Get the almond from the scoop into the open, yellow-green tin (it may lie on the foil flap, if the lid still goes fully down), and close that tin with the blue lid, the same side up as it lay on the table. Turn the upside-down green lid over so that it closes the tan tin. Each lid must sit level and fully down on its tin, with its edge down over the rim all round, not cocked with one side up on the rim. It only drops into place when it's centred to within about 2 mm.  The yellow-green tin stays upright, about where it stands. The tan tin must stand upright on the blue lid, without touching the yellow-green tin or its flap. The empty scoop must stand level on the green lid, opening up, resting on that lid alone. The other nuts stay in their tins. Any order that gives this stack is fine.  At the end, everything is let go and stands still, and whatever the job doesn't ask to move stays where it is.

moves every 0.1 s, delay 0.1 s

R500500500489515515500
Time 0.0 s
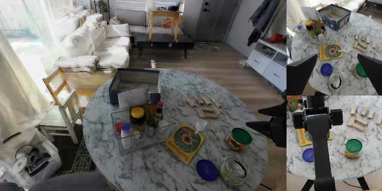C539 R588576321455564562579497561087

R500500500477529530500
R500500500471537538500
R500500500472536538500
R500500500472536538500
R500500500472536538500
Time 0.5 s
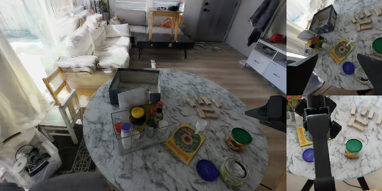C539 R588576322456565562584554504086

R500499500472537538500
R500500500472537537500
R500500500483522523500
R501499500494507508500
hold
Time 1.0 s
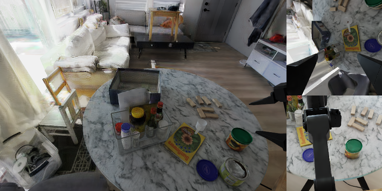C539 R589575323456566561533575443086

hold
hold
R500501502
R501505506499503503500
R502512512497508507500
R503519517495511510500
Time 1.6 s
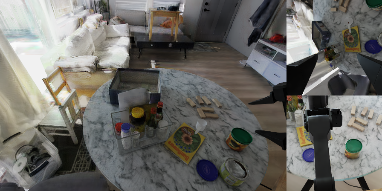C539 R589577324455565562530576442086

R506524522493514513500
R510529525492516516500
R513533526492518519500
R517536526492519521500
R521539524491520522500
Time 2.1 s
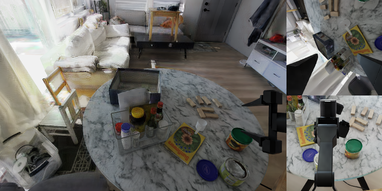C539 R595590336457561567492571430086

R526538522491521523500
R528539516491521524500
R530539511492520525500
R532538507493520524500
R532534502494519524500
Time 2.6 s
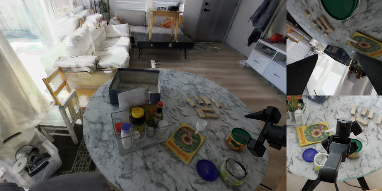C539 R609610344460554574441547434086

R531530497494517523500
R529527494495516521500
R525523491496514519500
R521518490497512517500
R518514491497510514500
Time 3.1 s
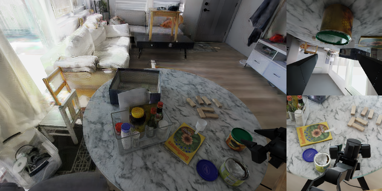C539 R624624341466547581412515454086

R512511492498507510500
R507506495499504505500
R503502498
hold
hold
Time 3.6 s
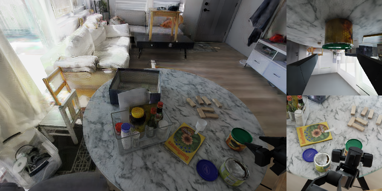C539 R628628338468545583407503462086

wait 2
R499502504
R497504506
R497504507
R497503507
R497503507
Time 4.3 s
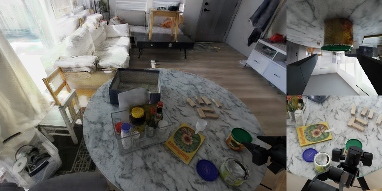C539 R627629340467545583408503462086

R498503507
R498503505500500501500
R499503504
R498502505
R498501505
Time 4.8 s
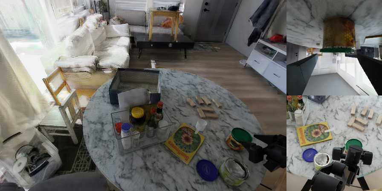C539 R626631343467545583408503462086

R498502504
R499502504
R499503504
R499502505
R499502505
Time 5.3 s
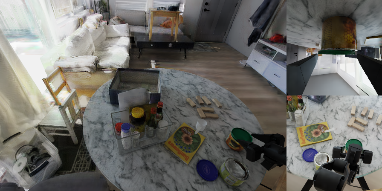C539 R625632344467545583408503462086

R499501505
R499502504
R499501504
R499501502
hold
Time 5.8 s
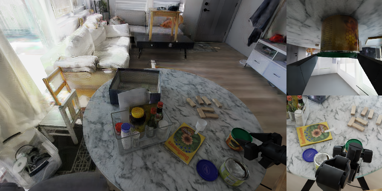C539 R625633346467545583408503462086

hold
hold
R500499501500500501495
R500500500500500501495
R500501499500500500495
R500500500500500500495
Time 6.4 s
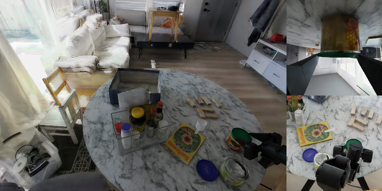C539 R625633346467545583407502462081

R500500500500500500495
R500500500500500500495
R500500500500500500508
hold
hold
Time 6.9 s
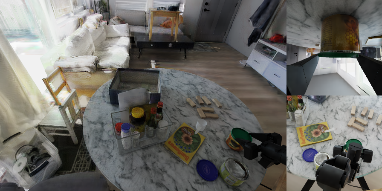C539 R625633346467545583407502462080

hold
R500494499
R500487500
R505470498
R510456496
R513449495
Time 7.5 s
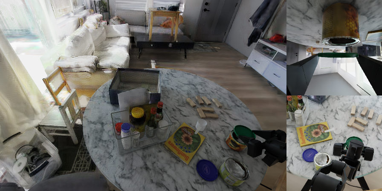C539 R626625346467545583407502462080

R511448495
R511448494
R512449494
R513450494
R511450495
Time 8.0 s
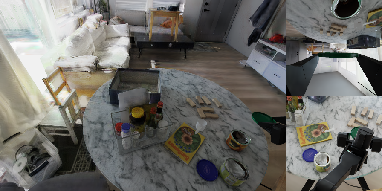C539 R632599344467545583407501463080

R506469497507491481500
R502489499514483463500
R500501500517479454500
R501500500517479455500
R500500500517479455500
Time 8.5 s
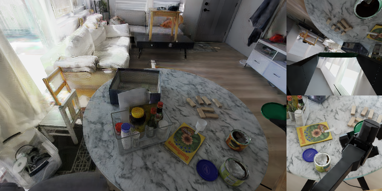C539 R634589343468545583431549447080

R500499500517479455500
R500500500517479455500
R500499500517479455500
R500500500517479454500
R500499501517479455500
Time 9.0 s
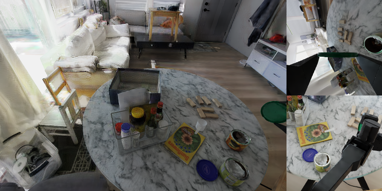C539 R633588343469545584510589455080

R500498501518479455500
R500498500517479455500
R500500500517479454500
R500498500517479455500
R500499500517479455500
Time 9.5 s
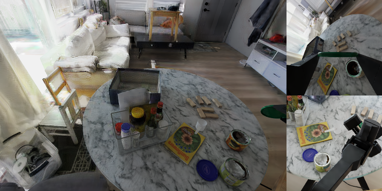C539 R632589343469544584581558499080

R500499500517479455500
R500499500510487473500
R500499500504496491500
hold
hold
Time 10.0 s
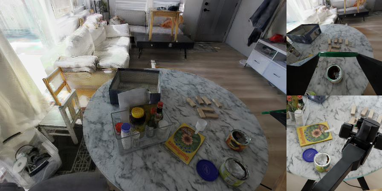C539 R632589342469544585595514527080

hold
hold
R500504499
R499517496499499497500
R498534492499498494500
R499548486498498492500
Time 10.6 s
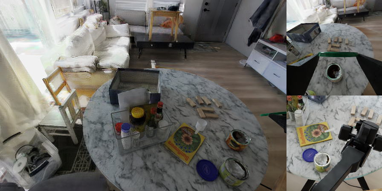C539 R632594341470545584595512528080

R500553481499498492500
R500554478498497491500
R500549478498497492500
R499538481499498493500
R500524487500499496500
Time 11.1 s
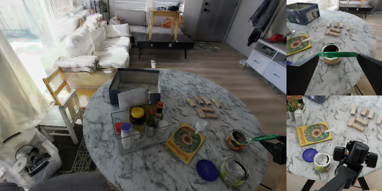C539 R631618330472551581594499533080

R500509495
hold
hold
hold
hold
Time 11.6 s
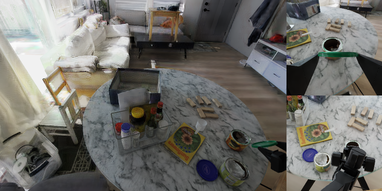C539 R631623328473552581594497534080

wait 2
R501506500
R501512501
R500515500
R501515500
R500515501
R501517501
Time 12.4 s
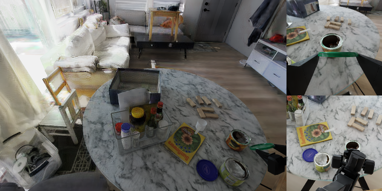C539 R632628328473552581594497533080

R500511500
R500510500
R500512500
R501516500
R500516500
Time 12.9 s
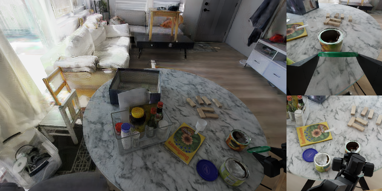C539 R632634328473552581594497534080

R501515500
R501515501499500500500
R500511501
R501507497497500499500
R502506493495500498500
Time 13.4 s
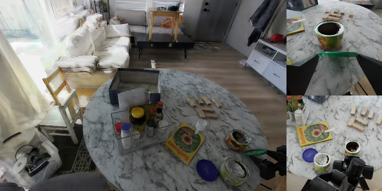C539 R632640328473552581594497534080

R503507492494500498500
R503508492494500498500
R502508493494500498500
R501509493494500498500
R502510494494500498500
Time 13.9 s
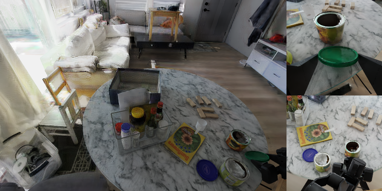C539 R634643325475560576594497534081

R502510495494500498500
R501510497494500498500
R501511497494500498500
R500507498496500498500
R500503498
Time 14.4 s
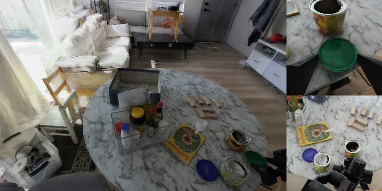C539 R634648323477568570594497534081

R500496499
R501490500
R500469499498496499500
R500451498496492498500
R499444496494489497500
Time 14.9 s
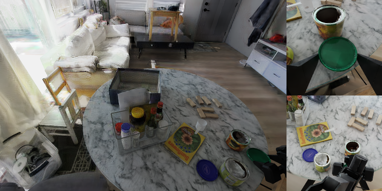C539 R635640323476570567593497537080

R499444496494489497500
R499465498497494498500
R500489498
hold
hold
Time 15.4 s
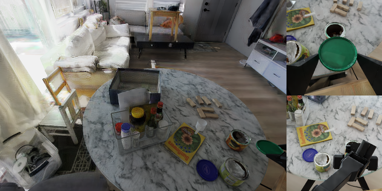C539 R635623322471575560588496547080

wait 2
R498500506
R492501519
R485502535
R477506546500500501500
R473510548
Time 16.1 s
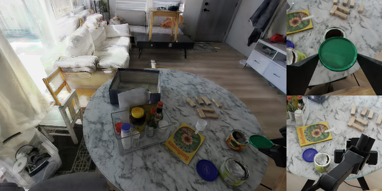C539 R630624331471575559588497548080

R473513542
R480510527
R491504511
R499501503
hold
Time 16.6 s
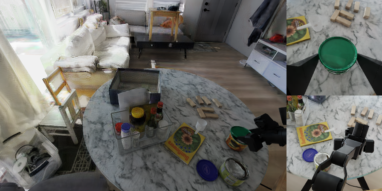C539 R621629345471575559588497548080

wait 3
R500503500
R501505501
R501507500
R501508500
R500505499
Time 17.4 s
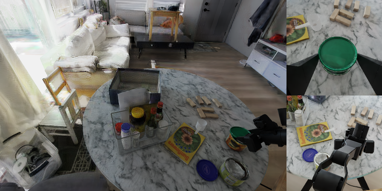C539 R621631345471575559588497547080

R501503497
R502501496
R503501495
R503501495
R502502496503500501500
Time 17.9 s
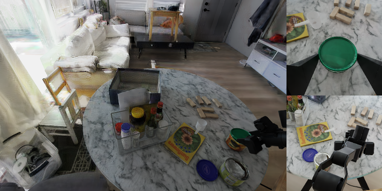C539 R622632344471575559588497547080

R502503497505500502500
R501502498505500502500
R501502498505500503500
R501503498506500503500
R501503499505500502500
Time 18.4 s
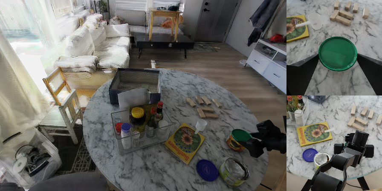C539 R623633343468569565588496547080

R501502499505500503500
R501503499506500503500
R501504499506500503500
R500504500505500503500
R500503500504500502500
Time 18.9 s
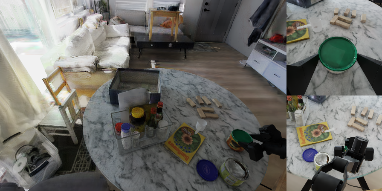C539 R623635342465561571588496547080

R501504500
R500503500
R500502500
hold
hold
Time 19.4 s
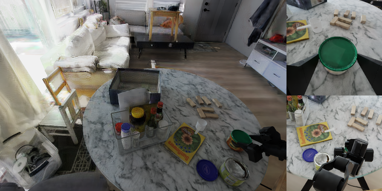C539 R623636343464558573588496547080

hold
R500500499500500500514
R500501499500500500506
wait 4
R503496496
R504490493
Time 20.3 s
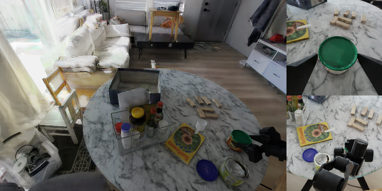C539 R623636342464558573588496547087

R489481502502497502474
R474475512505493504474
R480481511505495503488
R494494504502498501494
R500502499499500500494
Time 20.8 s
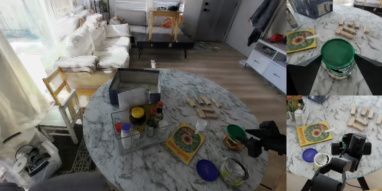C539 R617628344458553573585497552064

hold
hold
hold
hold
hold
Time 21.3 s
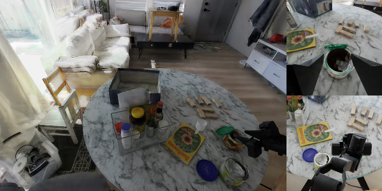C539 R618628344458554573586497551059

hold
hold
hold
hold
R497500504494499496527
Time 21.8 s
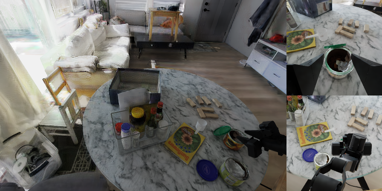C539 R618628344458554573586497551059

R494501508488497491527
R493501511486497489514
R493502510485497489500
R493502510485497490500
R494503508486497490500
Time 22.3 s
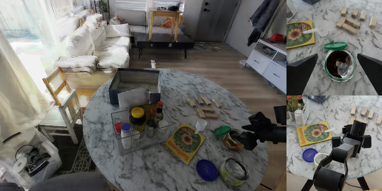C539 R615628348465573558583496556086

R497502505491498493500
R496501505492498494500
R496502506491498493500
R496501506491498493500
R497501505491498494500
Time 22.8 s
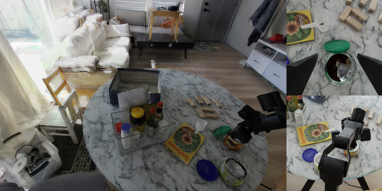C539 R613629352473586542580495560086

R496502505491498494500
R497501505492498494500
R497501504493498495500
R498501504494499496500
R498501504495499496500
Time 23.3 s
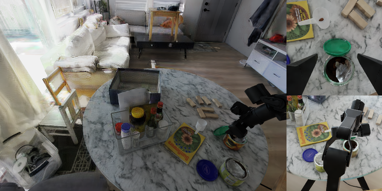C539 R611629354480594529577497563086

R497502503494499496500
R497501503494498496500
R498500503495499496500
R499500503496499497500
R498501502496499497500
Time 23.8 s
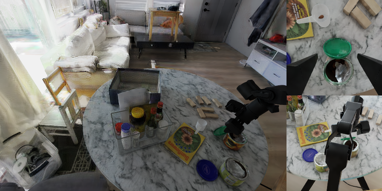C539 R610629356486597520575498566086

R498501503495499496500
R497501503494499496500
R497502503494499496500
R498502503494498496500
R499501502496499497500
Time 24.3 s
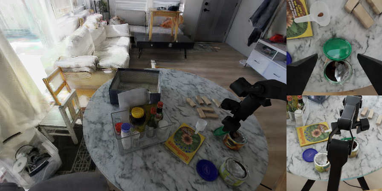C539 R609629358492599511574499567086

hold
hold
hold
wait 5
R499505501
R498508501
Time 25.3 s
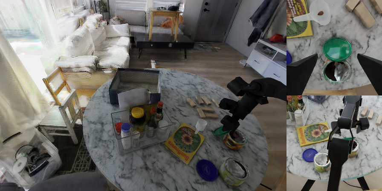C539 R608630358494599508573499568086

R500510501
R500509501
R501507501
R500506501
R500507500
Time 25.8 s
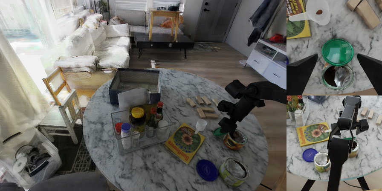C539 R608634358494599508573499568086

R500506500
R501506501
R501505501
R500505500
R500505500
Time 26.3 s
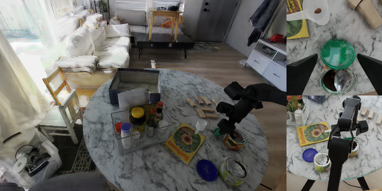C539 R608636359494599508573499568086

R500505501
R500506501
R501505501
R501505500
R500505500
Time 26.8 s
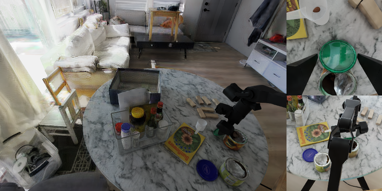C539 R608639359494599508573499568086

R500505500
R501503500
hold
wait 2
R500500500500501500495
R501500500500501500495
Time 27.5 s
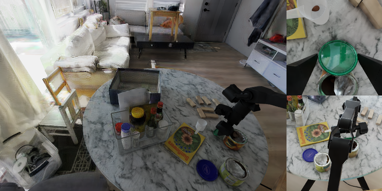C539 R608640359494599508573499568084

R500501500500501500495
R500500500500500500495
R500500499499500500495
R500500500500500500508
hold
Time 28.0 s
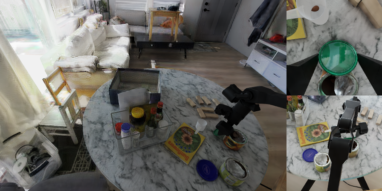C539 R608640359494599508574499567081

hold
hold
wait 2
R498493503
R496487505
R497479505506506503500
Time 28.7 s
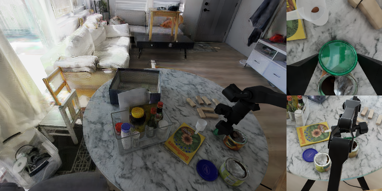C539 R607639360494599508574499567081

R499475501511511505500
R501481500514514506500
R503489497513514505500
R503493496513513505500
R503492496513513506500
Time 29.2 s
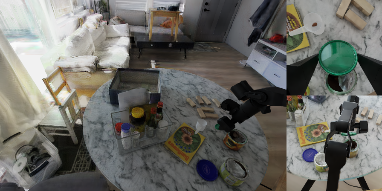C539 R607631360491596528586493551081

R504492496513513506500
R504492496513513506500
R504492496514513505500
R504492496513513506500
R504492496513514506500
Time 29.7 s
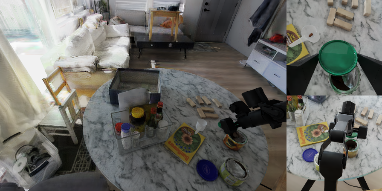C539 R609628358492585551596492528081

R504492496513513506500
R505493496513513505500
R505492496513513505500
R503493498509509504500
R501497499503503502500
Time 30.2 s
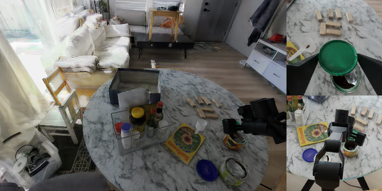C539 R611625356500572570600496505081

hold
hold
hold
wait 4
R503503496
R506507492
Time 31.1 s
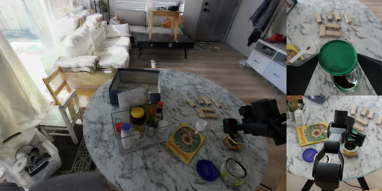C539 R612624356499571571600497504081

R508509490
R509509491
R508508491499500501500
R507507491
R507507492
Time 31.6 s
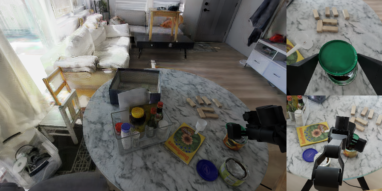C539 R615628351499571570600498504081

R506507493
R504504496
R502505498
R501506499
R501505499
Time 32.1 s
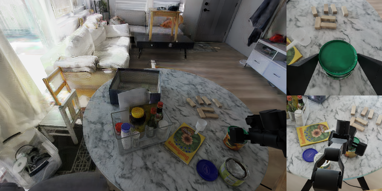C539 R617630349499571570600498504081

R500502498
R499501496
R500502495
R501501495
R500501496502501500500
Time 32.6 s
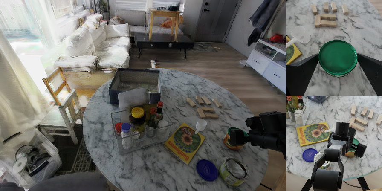C539 R617631347499571570600498504081

R500502496505501500500
R500502497505500500500
R501503498506500500500
R500503498507500500500
R500503498505500500500
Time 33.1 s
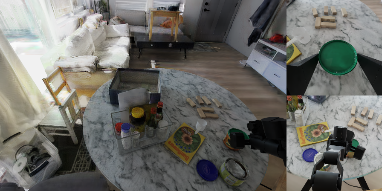C539 R618632346499565576600498503081

R500503499505500500500
R501504499506500500500
R501505499507500500500
R500505499506500501500
R501503499504501501500
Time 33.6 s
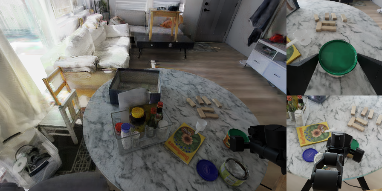C539 R617634345499556583600498503081

R500503499
R500504500
R500503500
hold
hold
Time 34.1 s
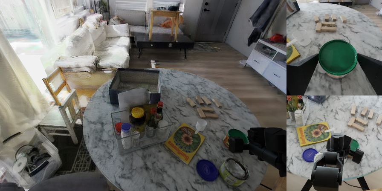C539 R617635345499554584600498503081

hold
R501501499500500500514
R501501499500500500505
hold
hold
hold
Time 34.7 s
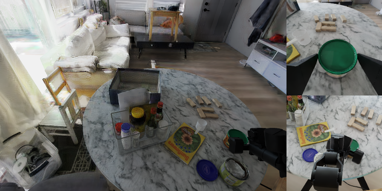C539 R618635345499554584600498503086

hold
R500491493
R501483485
R492470495500492499500
R482462508500484499500
R477456516501479499474
R477457516501479499474
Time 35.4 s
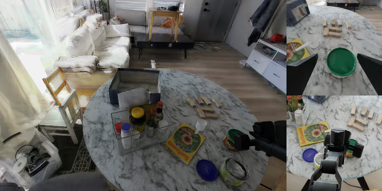C539 R613623344487554583599497517079

R486473509501487499487
R495490503501496500509
hold
hold
hold
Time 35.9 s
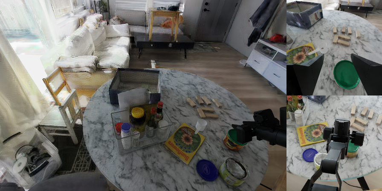C539 R609614348475554580595497531059

hold
R497502502
R490507509500496500500
R479513518500492499500
R472520525500488499500
R468527527500487499500
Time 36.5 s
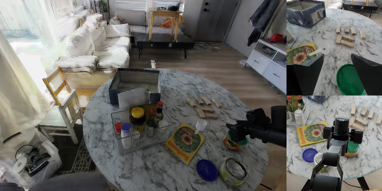C539 R603619352470555578593497538059

R468531525501486500500
R471531521501487500500
R477527515501490500500
R485517510501494500500
R494506504
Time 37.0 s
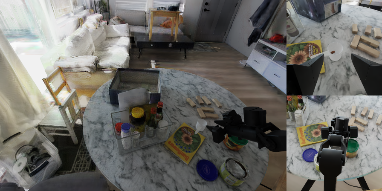C539 R590633362454554570583497556059

R499500502
hold
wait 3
R498502503
R495503506
R495503508
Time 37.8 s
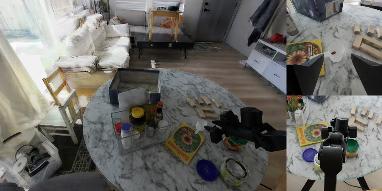C539 R589635363453554570582497557059

R496503506
R496503505
R496502505
R496503504
R497502504
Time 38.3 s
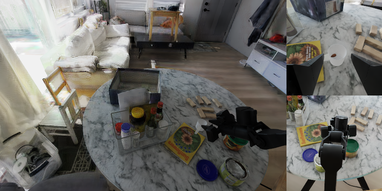C539 R587637366453554570582497557059

R497501504
R498501504
R497502504
R497500505
R498503503
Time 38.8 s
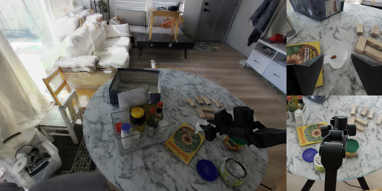C539 R586638367453554570582497557059

R498501504
R498503503
R497501504
R498503504
R498500504
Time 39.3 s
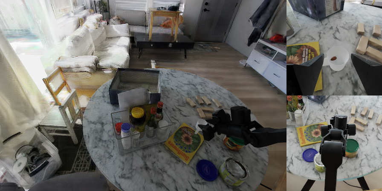C539 R584640369453554570582497557059

R499500502
hold
R499499500500499500495
R499500500500499500495
R500499501500500500492
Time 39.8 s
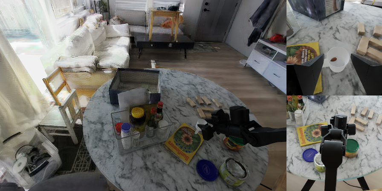C539 R584640369453554570582497557054

R501499500500500500492
R500500500500500500492
R500500500500500500492
R501500500500500500495
R500500500500500500495
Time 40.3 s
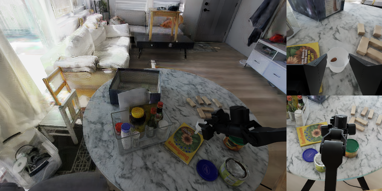C539 R584640370453554570582497557043

R500500500500500500492
R500500500500500500495
R499501500500500500495
R500500500500500500495
R501499500500500500506
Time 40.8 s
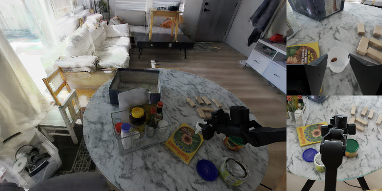C539 R584640370453554570582497557042

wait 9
R499494500
R500487500
R504480485
R507475469
R508475461
R509474461
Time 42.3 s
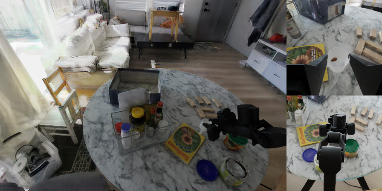C539 R586631362453554570581496558042

R510474461
R509474461
R509474461
R509474461
R505484477487512518500
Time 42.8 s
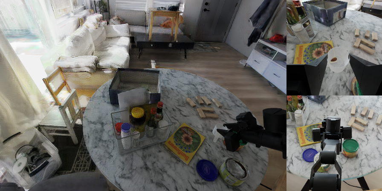C539 R590617342453554570581496558042

R501495492476524535500
R500500501470531543500
R501500501471531542500
R501500500471530542500
R501501500471530542500
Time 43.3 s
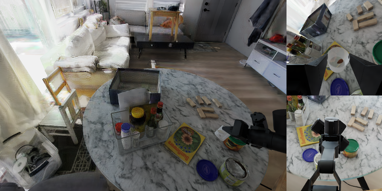C539 R591613339453555569580560507042

R500501500482518525500
R500500500494506508500
R499500500
hold
hold
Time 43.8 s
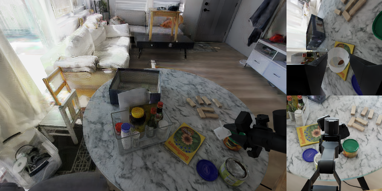C539 R591613340453555569558578477042

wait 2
R500501496499501502500
R501504486498503506500
R503510471496505512500
R506516461494507516500
R508520455492508519500
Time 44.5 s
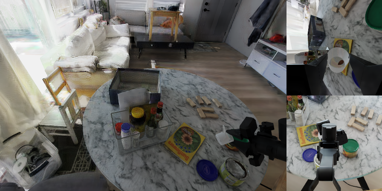C539 R592615332451553570548583471042

R510522454492508520500
R511521459493507519500
R510519468494505515500
R507512480496503510500
R503504492498501504500
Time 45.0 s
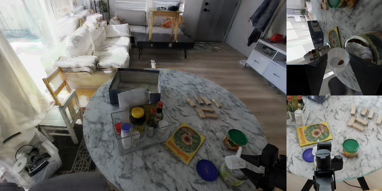C539 R597625313446546570518588456042

hold
hold
hold
hold
R500500500487510517500
R500501500473519534500
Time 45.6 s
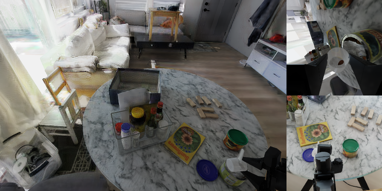C539 R598625311445545570513587453043

R500501500466524544500
R500500500466524543500
R500501499466524543500
R500500500466524543500
R500501500480514525500
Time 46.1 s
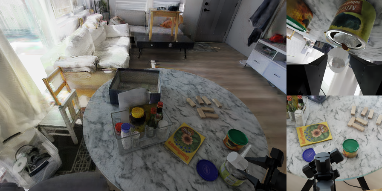C539 R599626312444545570438532429043

R500500501494505508500
hold
hold
hold
hold
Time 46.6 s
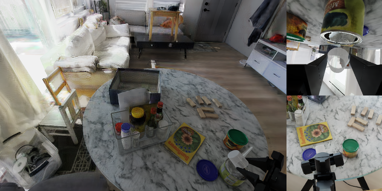C539 R599626312444544570428516432043

hold
R501500500513491483500
R500500500527481466500
R500500500534476457500
R500501499533476457500
R500500499533476457500
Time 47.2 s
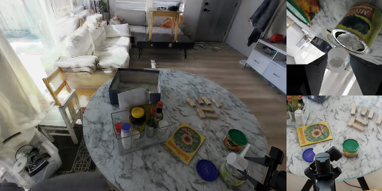C539 R599625312445545570465564432043

R499499500534476457500
R500491501521486475500
R500485500507495492500
R508478512
R515474525500500500500
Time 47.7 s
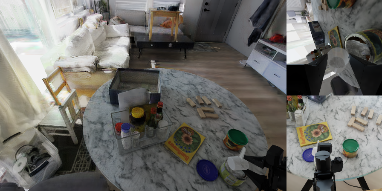C539 R599622312446545571515588455043

R518472531
R517473531501500499500
R510484518514490482500
R503494506527481465500
R499500499533475456500
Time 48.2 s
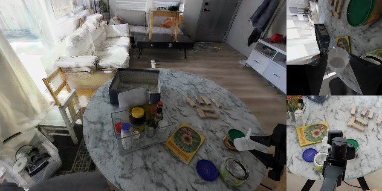C539 R605611324446545571531589468043

R500500500533476456500
R500499501534476457500
R499499500534476457500
R500499500520486475500
R500500500507496492500
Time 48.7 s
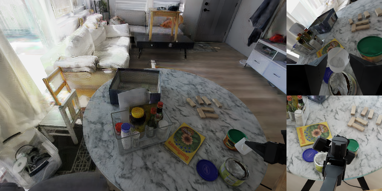C539 R604612323446544572583543536043

hold
hold
hold
hold
hold
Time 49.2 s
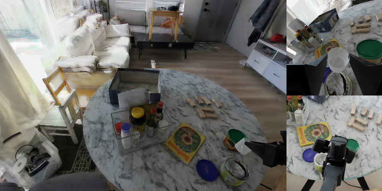C539 R604612323446544572583540538043

R502502506500501497500
R510505521502504490500
R518509537505507482500
R526515548506510476500
R528519550505509475500
R527519542503508477500
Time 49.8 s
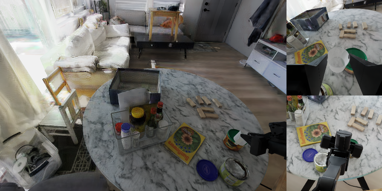C539 R612617338465551579594515532043

R518513527501505485500
R506506511500502493500
R502501503
hold
hold
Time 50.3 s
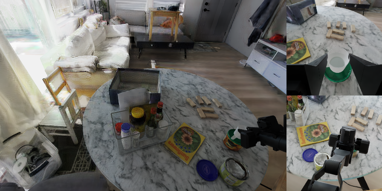C539 R617622347479555581596497527043

hold
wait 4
R499502500
R499504500
R501505500
R501505500
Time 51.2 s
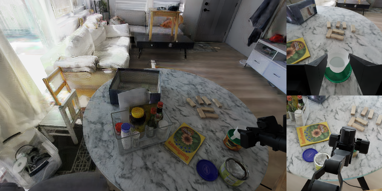C539 R617623347479555581596497527043

R501506499
R500506499
R500504500
hold
hold
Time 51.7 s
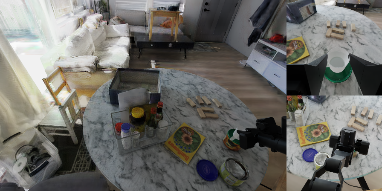C539 R617624347479555581596497527043

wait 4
R500500500500500500516
R500501499500500500516
R500501499500500501510
hold
hold
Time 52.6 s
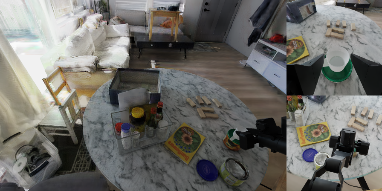C539 R617625347479555581596497527057

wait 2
R503492492
R505482485
R492467479496494495529
R478457477492488491529
R472451476490486489516
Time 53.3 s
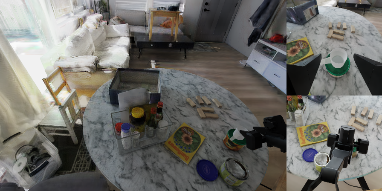C539 R616615341477558578595495532080

R473451476490486490500
R473451476490486490500
R473452475490485490500
R484471485494491494500
R495490495498497498500
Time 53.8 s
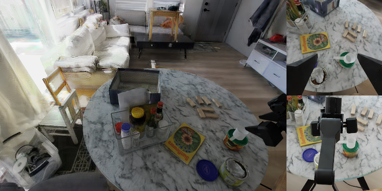C539 R603591330471574560582487556086

R500502501
R500500501
hold
R497505501499498498500
R486522500495493494500
R474544497489486489500
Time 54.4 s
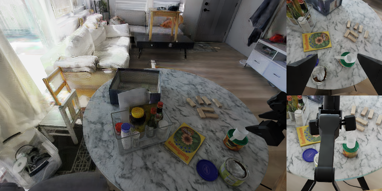C539 R601592330471577557580487559086

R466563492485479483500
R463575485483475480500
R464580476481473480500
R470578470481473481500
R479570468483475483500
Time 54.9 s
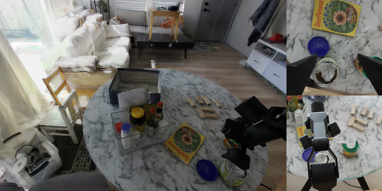C539 R586625322481596523547488588086

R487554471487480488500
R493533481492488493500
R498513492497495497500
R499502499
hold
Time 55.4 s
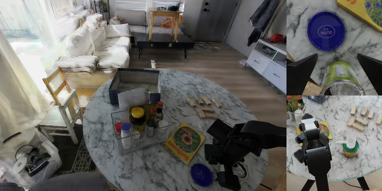C539 R581644312493600503523498597086

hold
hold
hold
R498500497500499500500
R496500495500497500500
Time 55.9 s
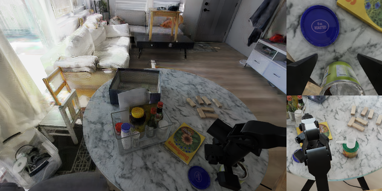C539 R581644312493600503523498597086

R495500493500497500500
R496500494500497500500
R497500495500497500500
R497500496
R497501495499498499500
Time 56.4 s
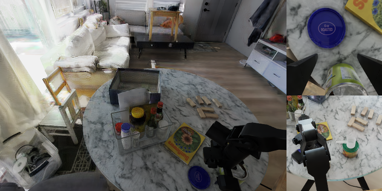C539 R579643309492600503518498598086

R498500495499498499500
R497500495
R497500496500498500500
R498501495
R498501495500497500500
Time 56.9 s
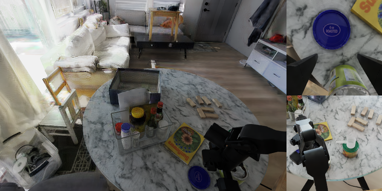C539 R578643307493600502515499599086

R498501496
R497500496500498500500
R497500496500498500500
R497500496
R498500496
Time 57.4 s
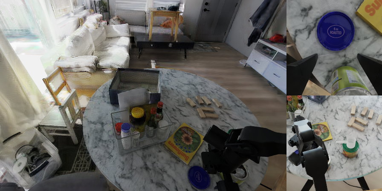C539 R576643305493600502511499599086

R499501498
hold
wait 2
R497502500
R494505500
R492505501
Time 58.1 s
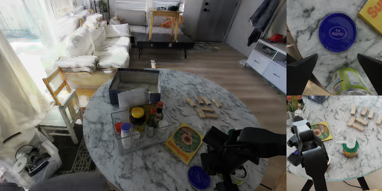C539 R575644305493600502510499599086

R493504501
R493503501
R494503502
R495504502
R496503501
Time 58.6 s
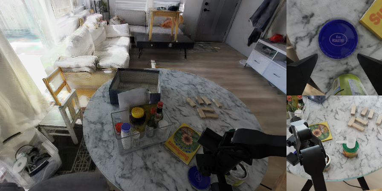C539 R572646305493600502510499599086

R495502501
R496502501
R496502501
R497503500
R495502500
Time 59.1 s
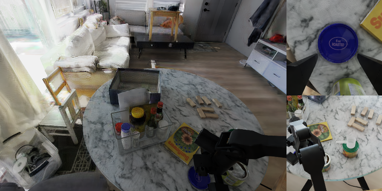C539 R570648305493600502510499599086

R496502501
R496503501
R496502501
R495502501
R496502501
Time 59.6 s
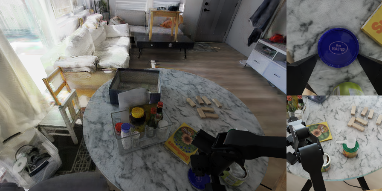C539 R568649306493600502510499599086

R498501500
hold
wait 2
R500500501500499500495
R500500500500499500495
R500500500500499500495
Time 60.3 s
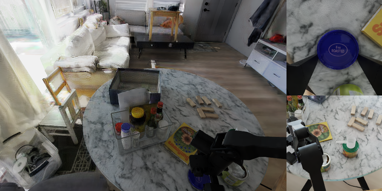C539 R567649306493600502510499599082

R500500501500500500495
R500500500500500500495
R501500500500500500495
R500499500500500500507
hold
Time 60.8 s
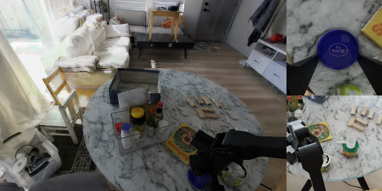C539 R567649306492600502510499599080

hold
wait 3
R500495500
R500490500
R500474500499502497500
R501461499499504493500
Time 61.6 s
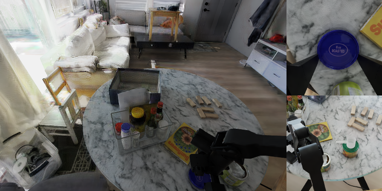C539 R567646306493600502510499599080

R519461501499505492500
R537469502498504492500
R544474505498504492500
R544473503499504492500
R543472503499504492500
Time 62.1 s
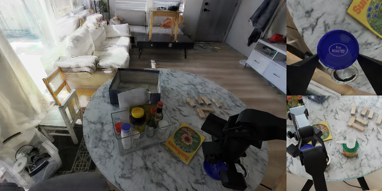C539 R580629307507600499517500598080

R543472504499504493500
R526483503500502496500
R508494501
R498500500
hold
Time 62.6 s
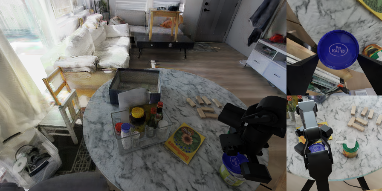C539 R593620308514599498521499598080

hold
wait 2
R503506500
R506510500
R507514501
R507512502
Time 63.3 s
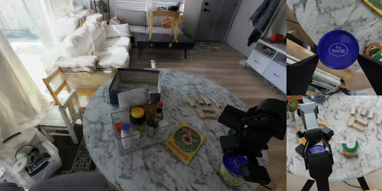C539 R594623308514599498521499598080

R507512502
R507511502
R506509501
R505509501
R504508501
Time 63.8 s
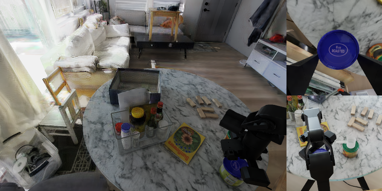C539 R597629309514599497521499598080

R503508500
R501507500
R501504501
R502502500
R504501499
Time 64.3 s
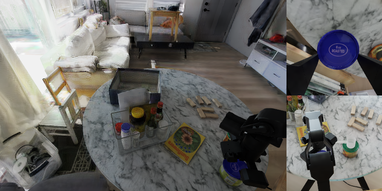C539 R598632309514599498521499598080

R505500499
R505500500
R503500499
R503501500501500503500
R503503501501500506500
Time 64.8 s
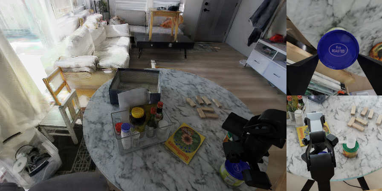C539 R600632308513599498521499598080

R502503500501500505500
R501502500502500505500
R501502500502500507500
R501503501502500508500
R501503500502499508500
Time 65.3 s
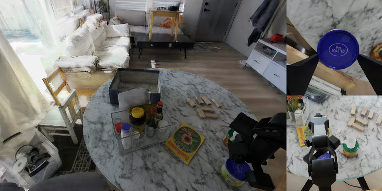C539 R602633308503600500522499598080

R501503500503499507500
R500504500502499507500
R500503500501500504500
R500503500
R500503500
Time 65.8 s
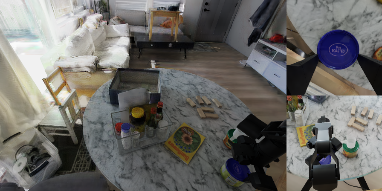C539 R602635308492600503521499598080

R501502500
hold
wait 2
R501501500500500500514
R501501500500500500506
hold
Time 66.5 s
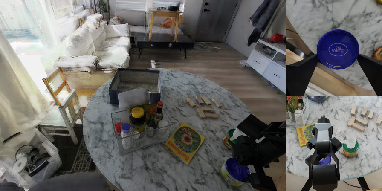C539 R602635308492600503522499598084

hold
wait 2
R507491498
R515482496
R520474511503506504500
R522471526506512509500
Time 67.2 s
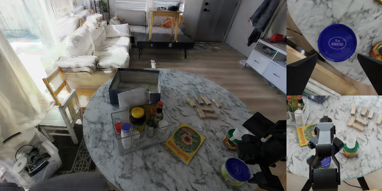C539 R606631308492600504523498597086

R523471534508515512500
R522471532508514512500
R522471532508514511500
R523470532508514511500
R523470532508514511500
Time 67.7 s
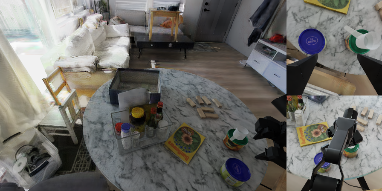C539 R617617324476595520547493588086

R523470532508514512500
R513482518505509507500
R504494506502503503500
hold
hold
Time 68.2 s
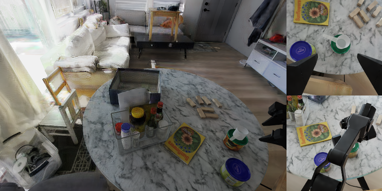C539 R623609334469589533561492579086

hold
hold
R499502501
R500508504501502501500
R501515507502505503500
R500522509503506504500
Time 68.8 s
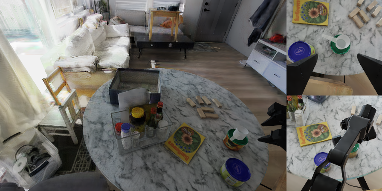C539 R623612335468588535563492577086

R501526510504507505500
R501530509504508506500
R502531507504508507500
R502530505505508507500
R503528501504508507500
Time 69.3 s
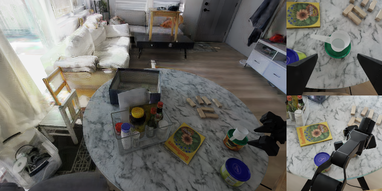C539 R624625338466583545573493568086

R502525498503507507500
R502520497503506506500
R502516497502504504500
R501509498501503502500
R501503499
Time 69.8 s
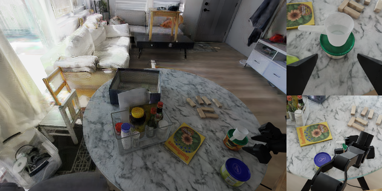C539 R625635337464577553580497560086

hold
hold
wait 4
R497503503
R496505505
R495505506
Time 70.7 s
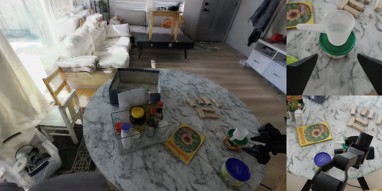C539 R624636338464577553580497559086

R496505506
R497504506
R497504505
R498504504
R497504503
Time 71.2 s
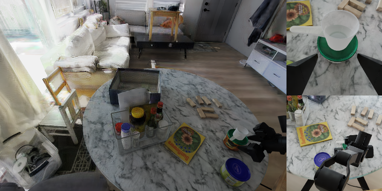C539 R622638340464577553580497559086

R497503504
R498503504
R498503503
R499502503
R498502504
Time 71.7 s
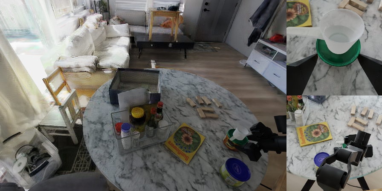C539 R621640342464577553580497559086

R498502504
R498503503
R498503503
R497502503
R498503503
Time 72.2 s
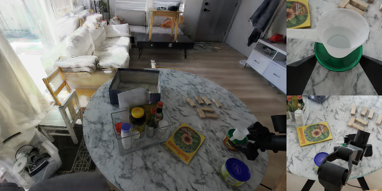C539 R620641344464577553580497559086

R499502502
hold
hold
hold
R500500500501500501494
R500500500501500501494
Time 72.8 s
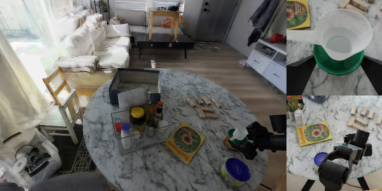C539 R619642344464577553580497559084

R500501499500500500489
R500500500500500500494
R500501500500500500489
R501500500500500500489
R500500500500500500494
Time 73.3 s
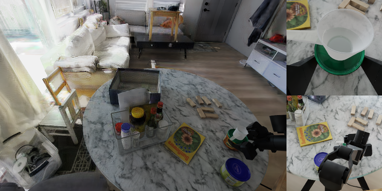C539 R619642344463576554580497559080

R500500499500500500489
R500500500500500500494
R499500500500500500494
R500501500500500500494
R500500500500500500504
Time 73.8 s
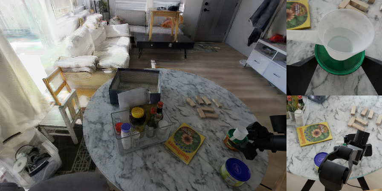C539 R619642344464576554581497559079

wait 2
R500496500
R501493500
R500484500
R500477500
R495461491
R491449483
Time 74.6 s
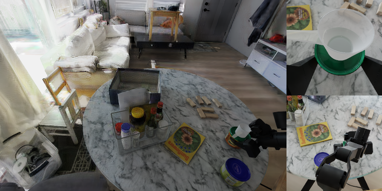C539 R620635343464577553581497559079

R489442479
R489443479
R493465487
R498488496
hold
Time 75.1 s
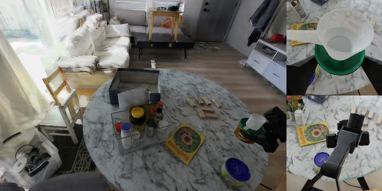C539 R615612336464576553581497559079

hold
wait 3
R494501494
R480507477499499500500
R467515456498498500500
R464521442498498501500
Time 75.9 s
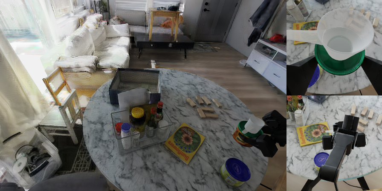C539 R610614330464577553580497560079

R470524440499498501500
R480522450500498501500
R490516467
R497507486
R499501497
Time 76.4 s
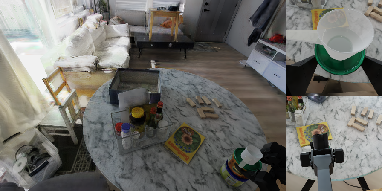C539 R600623307461577551578497563079

hold
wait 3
R500502501
R500504500
R501505500
R500506500
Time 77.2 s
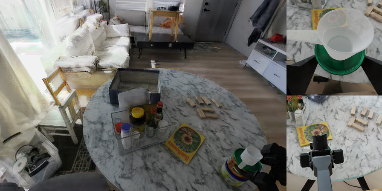C539 R599624307461576552578497562079

R500506500
R500505500
R500503500
R500502499
R501502499
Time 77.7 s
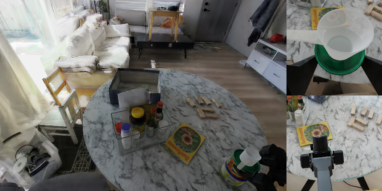C539 R599625307461576552578497562079

hold
R501501499500500500514
R500500499500500500507
R500501499500500500505
hold
hold
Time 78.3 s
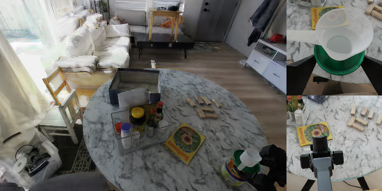C539 R600626307461576552578497562086

hold
R503495497
R507490494
R513473485
R518457478
R512469484
R504491494
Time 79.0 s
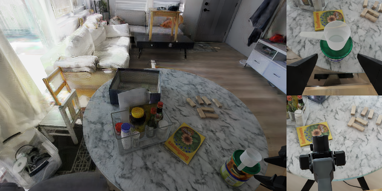C539 R605614301462576552578497562086

hold
hold
hold
hold
hold
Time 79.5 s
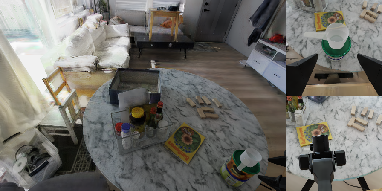C539 R605613300462576552578497562086

hold
hold
hold
hold
hold
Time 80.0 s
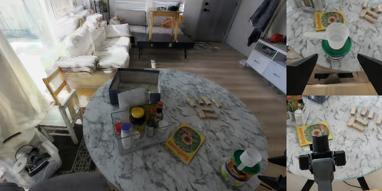C539 R605613300461576552578497562086

hold
hold
hold
hold
hold
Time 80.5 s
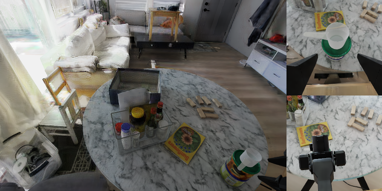C539 R605613300462576552578497562086

done
